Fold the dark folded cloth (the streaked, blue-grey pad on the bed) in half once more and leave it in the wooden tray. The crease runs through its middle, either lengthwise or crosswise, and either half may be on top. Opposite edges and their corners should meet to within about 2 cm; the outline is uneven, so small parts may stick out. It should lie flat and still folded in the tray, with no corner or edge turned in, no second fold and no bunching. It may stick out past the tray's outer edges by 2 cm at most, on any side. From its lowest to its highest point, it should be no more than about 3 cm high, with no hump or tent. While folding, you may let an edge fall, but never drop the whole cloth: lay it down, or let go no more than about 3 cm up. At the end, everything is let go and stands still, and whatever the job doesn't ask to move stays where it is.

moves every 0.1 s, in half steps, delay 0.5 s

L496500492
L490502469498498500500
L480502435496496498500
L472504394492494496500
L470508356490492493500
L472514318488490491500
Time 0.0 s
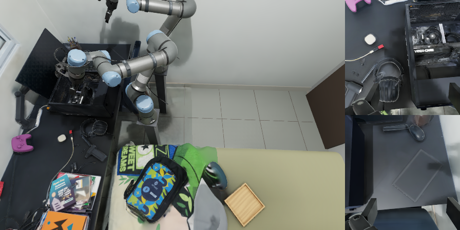C563 R374715560453588504511501599088 L351719404453588507513498599087

L484520285488488491500
L502530252487486489500
L530542225487484487500
L563554201489484483500
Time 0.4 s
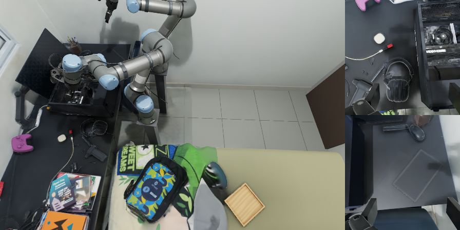C563 R374715560453588504511501599088 L348719391455589504510501600087

L553538305495490490500
L580546298495490488500
L624564267495488486500
L612558292495490488500
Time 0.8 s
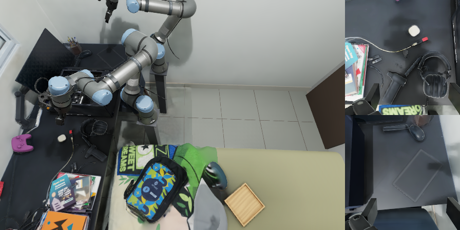C563 R374715560453588504511501599088 L346724350461592493502508600087

L644568302497490488500
L695586285497490486500
L677578312499490486500
L702588337501490488500
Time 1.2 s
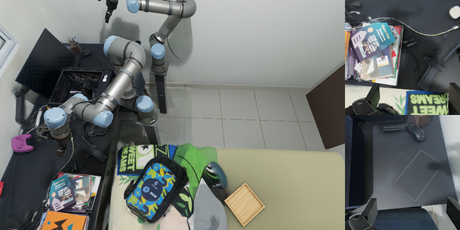C563 R374715560453588504511501599088 L358732308469594486495513599087

L756610338503488486500
L731598359503490488500
L743604394505492488500
L792624411507490488500
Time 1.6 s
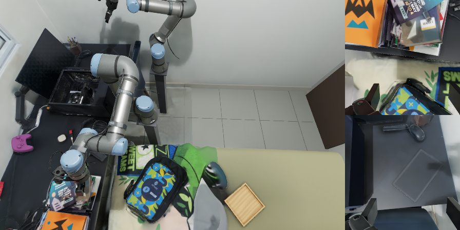C563 R374715560453588504511501599088 L389747267479596482490516598087

L761610425505490490500
L757614461506492492500
L791634487506492492500
L759618493506492492500
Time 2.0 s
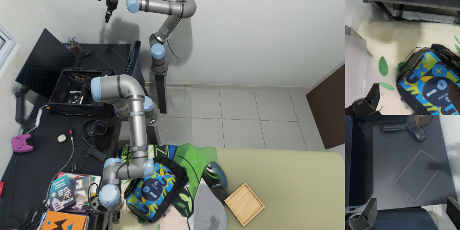C563 R374715560453588504511501599088 L428764242487598483485515598087

L741618526508492494500
L763632553510492495500
L731616551508492496500
L702610568506494496500
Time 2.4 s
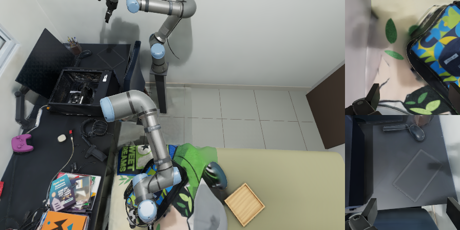C563 R374715560453588504511501599088 L477785230494599486480513597087

L709620592506494496500
L684606583506494498500
L651596587506496500500
L647596597508496500500
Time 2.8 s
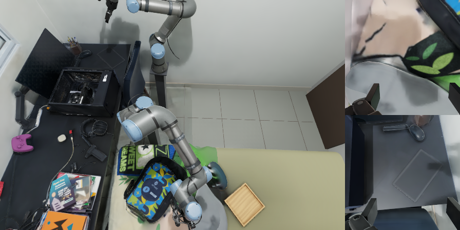C563 R374715560453588504511501599088 L527809235498600491475508597087

L679622631508494498500
L634598610506494500500
L593572586
L555544553504498500500
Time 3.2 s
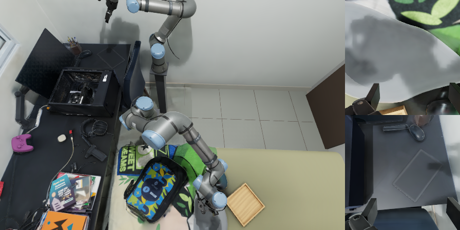C563 R374715560453588504511501599088 L560828249500600495472505596087

L523520523
L506506504
hold
hold
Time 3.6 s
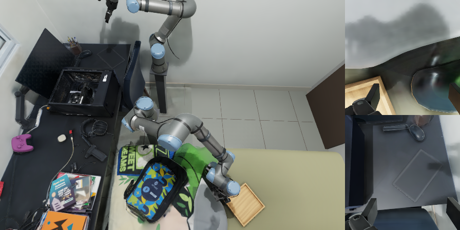C563 R374715560453588504511501599088 L589848271500600499468501595087

hold
L506512500500500500460
L510524503500500500460
L514532503500500500460
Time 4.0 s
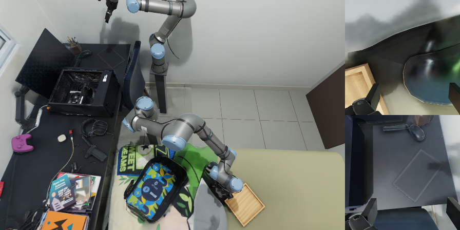C563 R374715560453588504511501599088 L592850274500600500468500595087

L514530503500500500472
L516530501500500500488
L514524501500500500494
L510526501
L506528500
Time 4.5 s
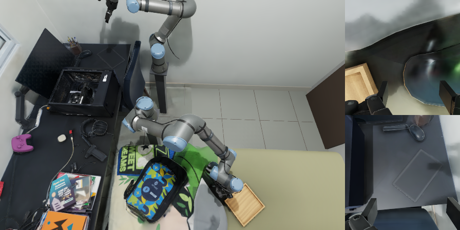C563 R374715560453588504511501599088 L592853274500600500468500595060

L506532502
L504528500
L504524500
L502514500500500500460
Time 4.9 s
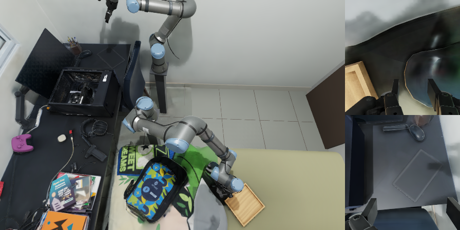C563 R374715560453588504511501599088 L595858274500600500468500595039

L502506500500500500460
L500500500498500500462
L500500500498500500480
L500500500500500500491
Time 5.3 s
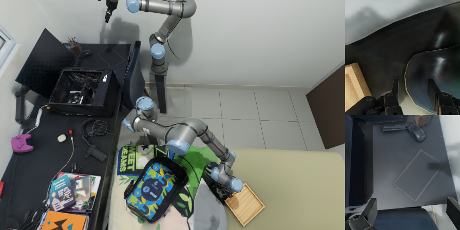C563 R374715560453588504511501599088 L596863274500600500468500595039

L502498500500500500491
L502498500500500500491
hold
hold
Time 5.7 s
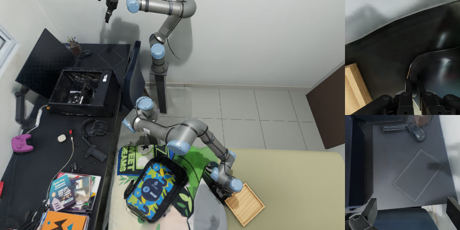C563 R374715560453588504511501599088 L596865274500600500468500595009

hold
hold
L502488498
L504476496
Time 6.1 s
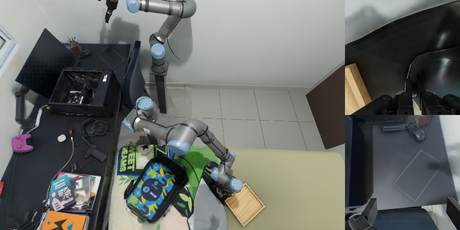C563 R374715560453588504511501599088 L596865274500600500468500595009

L506466496
L506468494
L504468496
L506468494
L506464494
L506470494
L502480496
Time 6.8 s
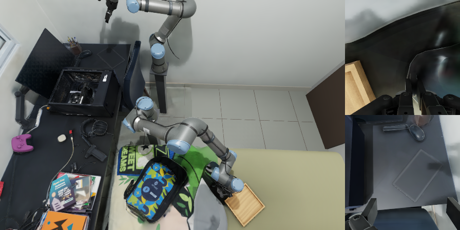C563 R374715560453588504511501599088 L596861274499600500468500595009

L502492498
L500496498
hold
hold
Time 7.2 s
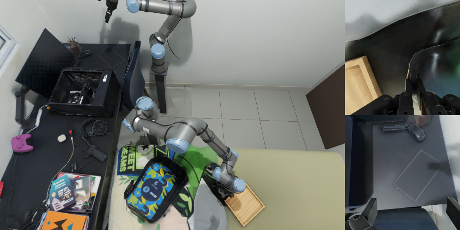C563 R374715560453588504511501599088 L597855274499600500468500595009

hold
hold
hold
hold
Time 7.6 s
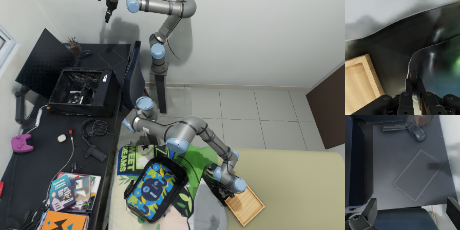C563 R374715560453588504511501599088 L597854273500600500468500595009

hold
L510500495498498498491
L523500489496498494491
L533500486494496492491
L531506490494498494491
L531506490494496494491
L531506490494496494491
L531506488494496494491
L529506490494498494491
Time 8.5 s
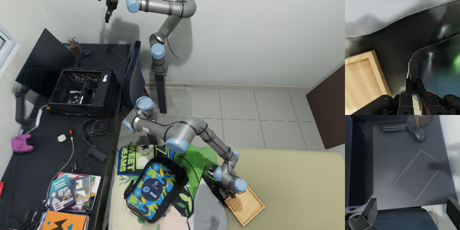C563 R374715560453588504511501599088 L600853272502600498467502594009

L527508488494498496491
L527506488494498496491
L529506484494498496491
L527506484492498494491
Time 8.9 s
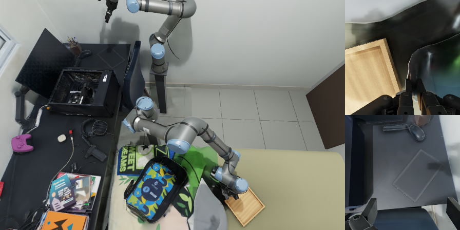C563 R374715560453588504511501599088 L605853269507600494465507593009

L527506484492498494491
L527506484492496494491
L529506484494498494491
L525508485494498496491
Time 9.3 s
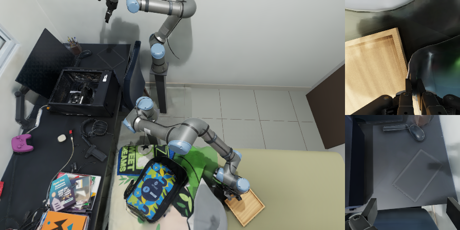C563 R374715560453588504511501599088 L610853266510599491465512593009

L523508483492500496491
L521506481492500498491
L521506477490500495491
L521506477490500495491
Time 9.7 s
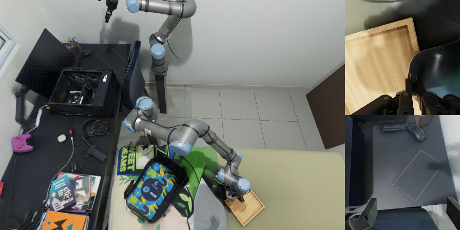C563 R374715560453588504511501599088 L615853263515598486464518591009

L521508477490500495491
L521506477492500498491
L521506477492500498491
L519506479492500496491
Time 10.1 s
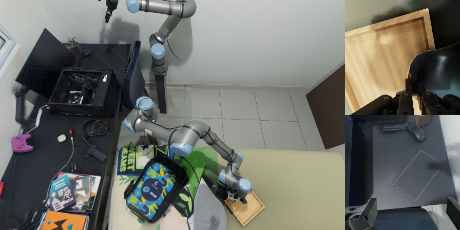C563 R374715560453588504511501599088 L619853259517597481464524590009

L519506479490500495491
L517504479490500495491
L519504475490500495491
L519504477492500496491
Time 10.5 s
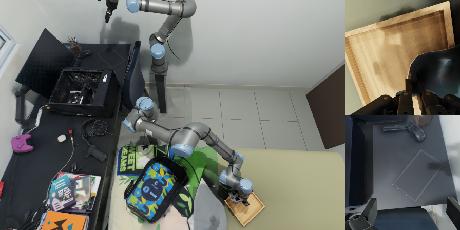C563 R374715560453588504511501599088 L623852254520595476465530589009

L519506475492500496491
L517504475492500496491
L518504473490500495491
L515504477492500496491
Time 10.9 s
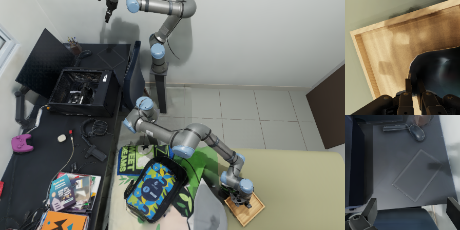C563 R374715560453588504511501599088 L627852249523593470467537587009

L515502477492500496491
L517500477492500496491
L518498473492500494491
L517500475492500494491
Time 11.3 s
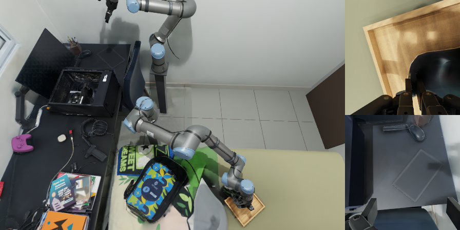C563 R374715560453588504511501599088 L631851244526590464468543584009

L515500475492500494491
L517500475490500493491
L517498475492500494491
L515500477492500494491
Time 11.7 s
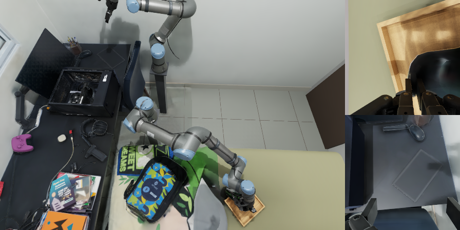C563 R374715560453588504511501599088 L634850240529587460469548582009

L513496479494498494491
L513492481492498494491
L513488479492498494491
L513488479492498494491
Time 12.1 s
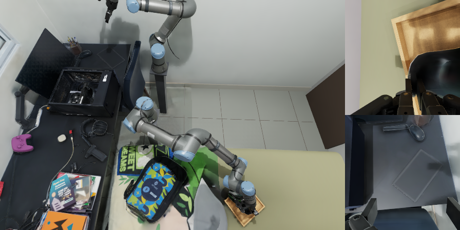C563 R374715560453588504511501599088 L637849235533583455472554580009

L515488479492498494491
L513488479494498494491
L515490481492498492491
L511492483494498494491
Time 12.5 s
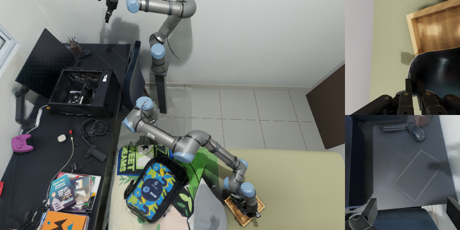C563 R374715560453588504511501599088 L640846231537579451474559576009

L500496500502494498491
L487498515512490505491
L480498527518486509491
L485490523516488507491
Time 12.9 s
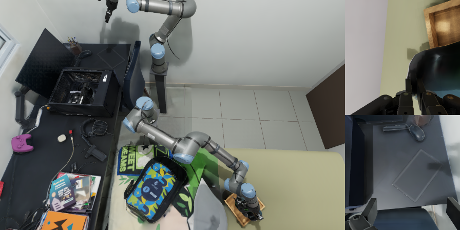C563 R374715560453588504511501599088 L643842227541576448475563573009

L487494521514488507491
L487496519512490505491
L489496517512490505491
L489496515510492505491
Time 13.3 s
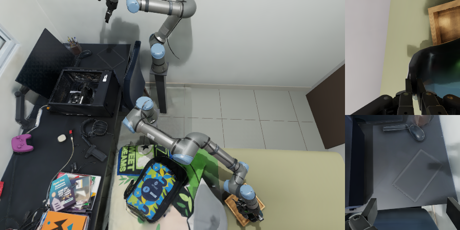C563 R374715560453588504511501599088 L642841227543577452472561574009

L491496514510494505491
L491494514508494504491
L493498510506496502491
L493498510506494502491
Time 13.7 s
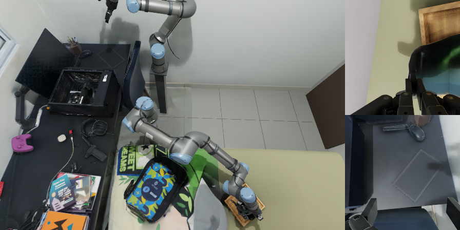C563 R374715560453588504511501599088 L640840231543582462465554577009

L495500510506496502491
L493498510506494502491
L496496508504496502491
L496498508504496502491
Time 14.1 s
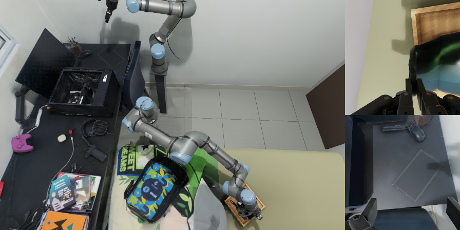C563 R374715560453588504511501599088 L638839233542585469460548578009

L496498508504498502491
L498498506504496502491
L496498506
L498500506504498502491
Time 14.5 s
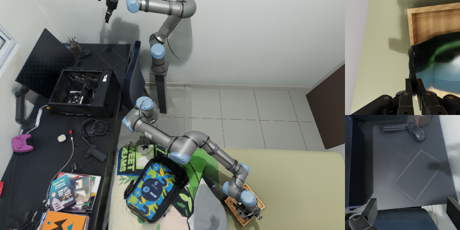C563 R374715560453588504511501599088 L637839235541587473457545578009

L496506508504498502491
L498498506
L496502506504496500491
L498500506
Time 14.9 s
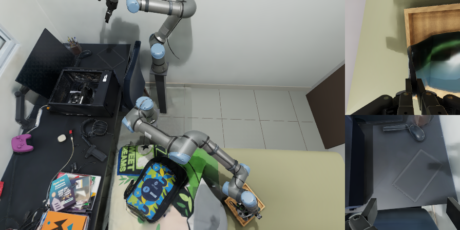C563 R374715560453588504511501599088 L636838236541588475455543578009

L498500504504498500491
L498502506504498502491
L498500506
L498498506504498502491
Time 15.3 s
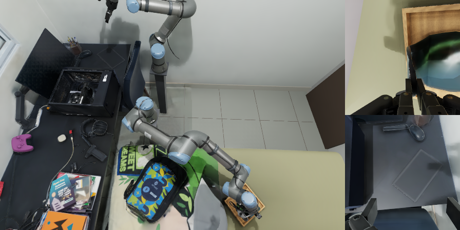C563 R374715560453588504511501599088 L635838237540589478453541578009

L498502504
hold
hold
L500504502
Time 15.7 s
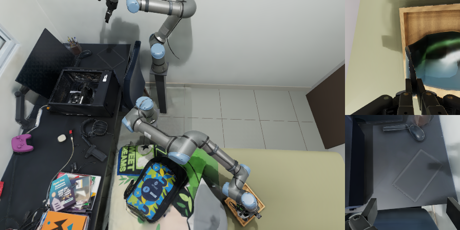C563 R374715560453588504511501599088 L635838237540590480452539579009

L500504502
L500504502
hold
hold
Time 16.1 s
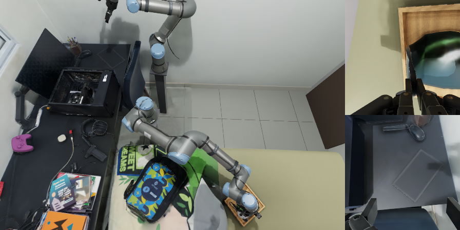C563 R374715560453588504511501599088 L634837238539590481451538579009

hold
L495506512498498500491
L491508522494496500491
L488504529492496500491
L490496527492496498491
L491496525494498498491
L491500523494496500491
L493502524492496500491
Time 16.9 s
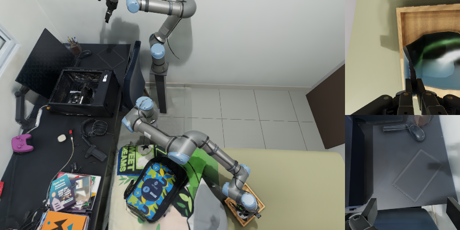C563 R374715560453588504511501599088 L634839239539590481451538578009

L491506525492496500491
L491504525492496500491
L491504523494496502491
L491506522494496502491
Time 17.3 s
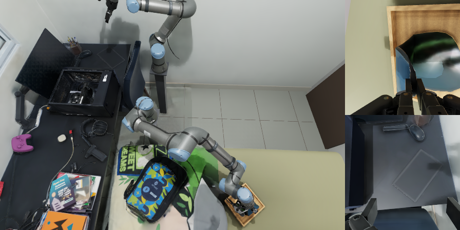C563 R374715560453588504511501599088 L631840244540589479449541576009

L491510520494496502491
L489512519494494502491
L489512519494494504491
L491510520494496504491
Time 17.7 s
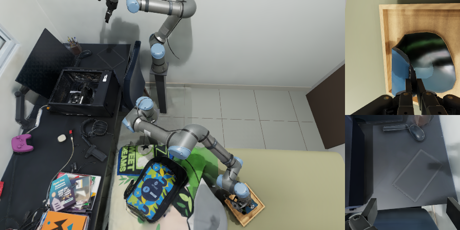C563 R374715560453588504511501599088 L629843249540588476447544572009

L493510518496498502491
L493512516496498502491
L493512514
L495512514496498504491
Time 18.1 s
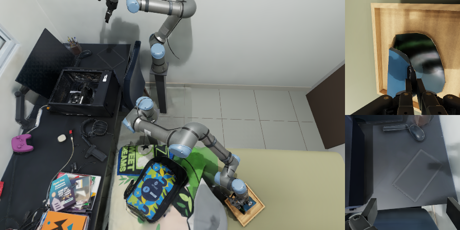C563 R374715560453588504511501599088 L627846253540588474444546569009

L495508512
L495508512496496502491
L498504508
L500504506
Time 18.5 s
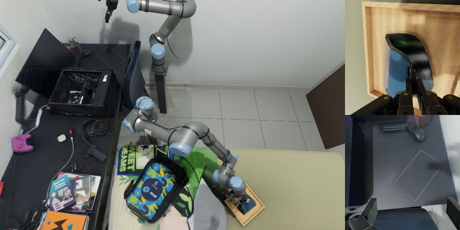C563 R374715560453588504511501599088 L625849256538588473442546567009

L500504504498500502491
L498508506
L498510506
L498510506
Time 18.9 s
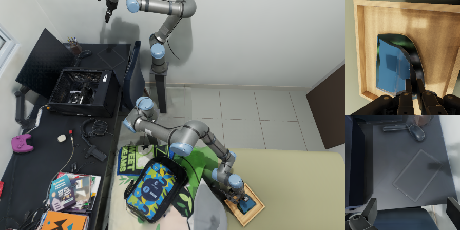C563 R374715560453588504511501599088 L623853258538588472440546565009

L498510506
L498508506500500502491
L498508504
L498508504
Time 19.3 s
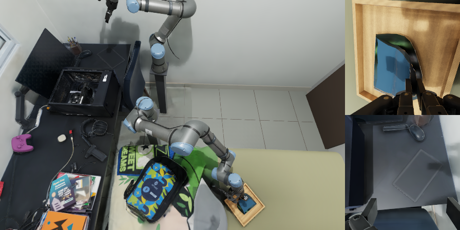C563 R374715560453588504511501599088 L623854259537588471440547565009

L500506502
L500506504498500502491
L500506504
L498506504
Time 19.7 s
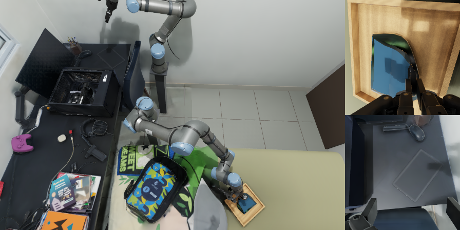C563 R374715560453588504511501599088 L622855260537588471439546565009

L498504502
L498506502
L500506502
L500506504
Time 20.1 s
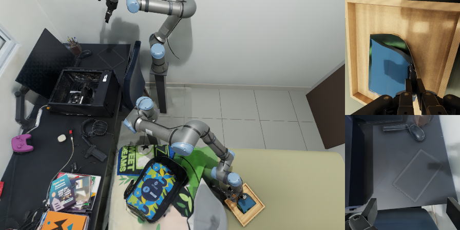C563 R374715560453588504511501599088 L622856261536589470439546564009

L500506504
L498506504498498502491
L498504502
hold
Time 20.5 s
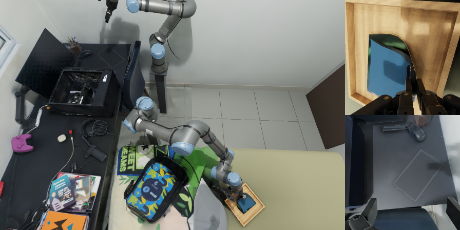C563 R374715560453588504511501599088 L622857261536589470439546564009

hold
hold
hold
L500500500500500500526
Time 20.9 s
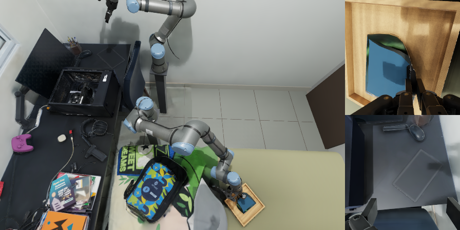C563 R374715560453588504511501599088 L622858261535589470438546564009

L500500500500500500526
L500500500500500500526
L500500500500500500514
hold
hold
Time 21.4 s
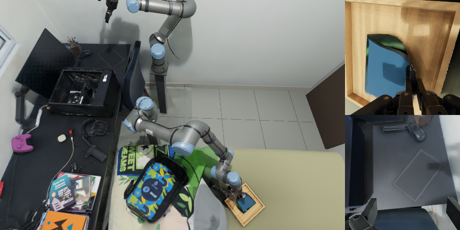C563 R374715560453588504511501599088 L621858261535589470438546563009

hold
hold
hold
hold
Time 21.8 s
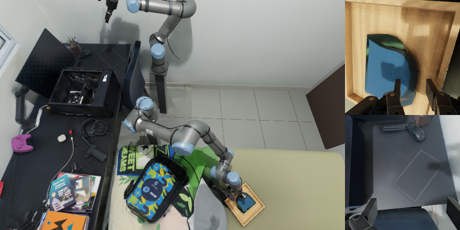C563 R374715560453588504511501599088 L621858261535589470438546563035

hold
L498488502500500500525
L498478504500500500525
L496466506500500500523
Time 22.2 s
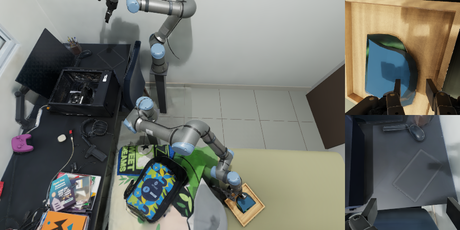C563 R374715560453588504511501599088 L621858261535589470438546563035

L498462504500500500509
L496462504
L498472502
L496472504
L496468504
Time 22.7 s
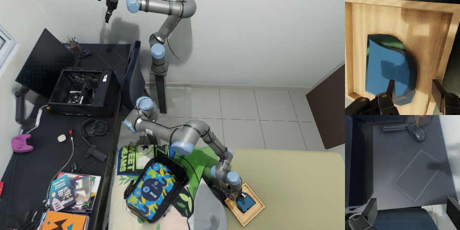C563 R374715560453588504511501599088 L621856262535589470438546563055

L496462504
L496462504
L496464504
L498470504
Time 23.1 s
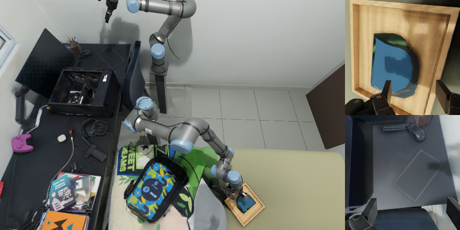C563 R374715560453588504511501599088 L620851263535589470438546563059

L500482500
L500492500
L500496498
L500496498
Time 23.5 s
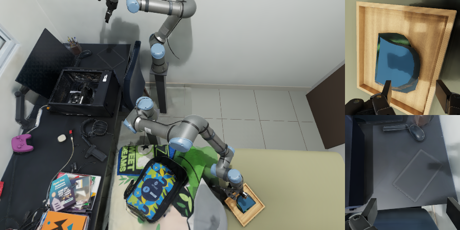C563 R374715560453588504511501599088 L619846264535589470438546563059

L502494498
L502494498
L502494498
hold
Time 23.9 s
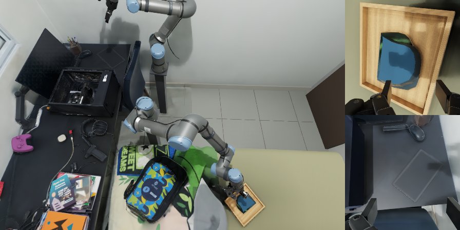C563 R374715560453588504511501599088 L619843264535589470438546563059

hold
hold
hold
hold
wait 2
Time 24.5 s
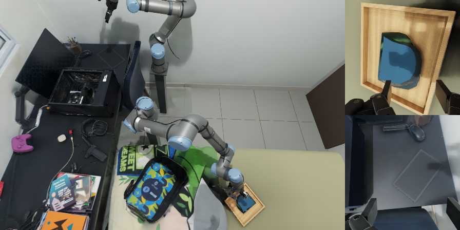C563 R374715560453588504511501599088 L619843264535589470438546563059

hold
hold
hold
hold
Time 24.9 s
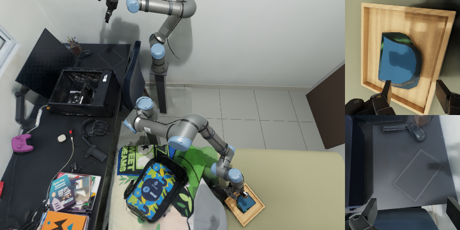C563 R374715560453588504511501599088 L619843264535589470438546563059

hold
hold
hold
hold
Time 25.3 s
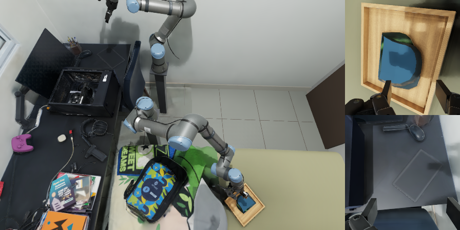C563 R374715560453588504511501599088 L619843264535589470438546563059

done
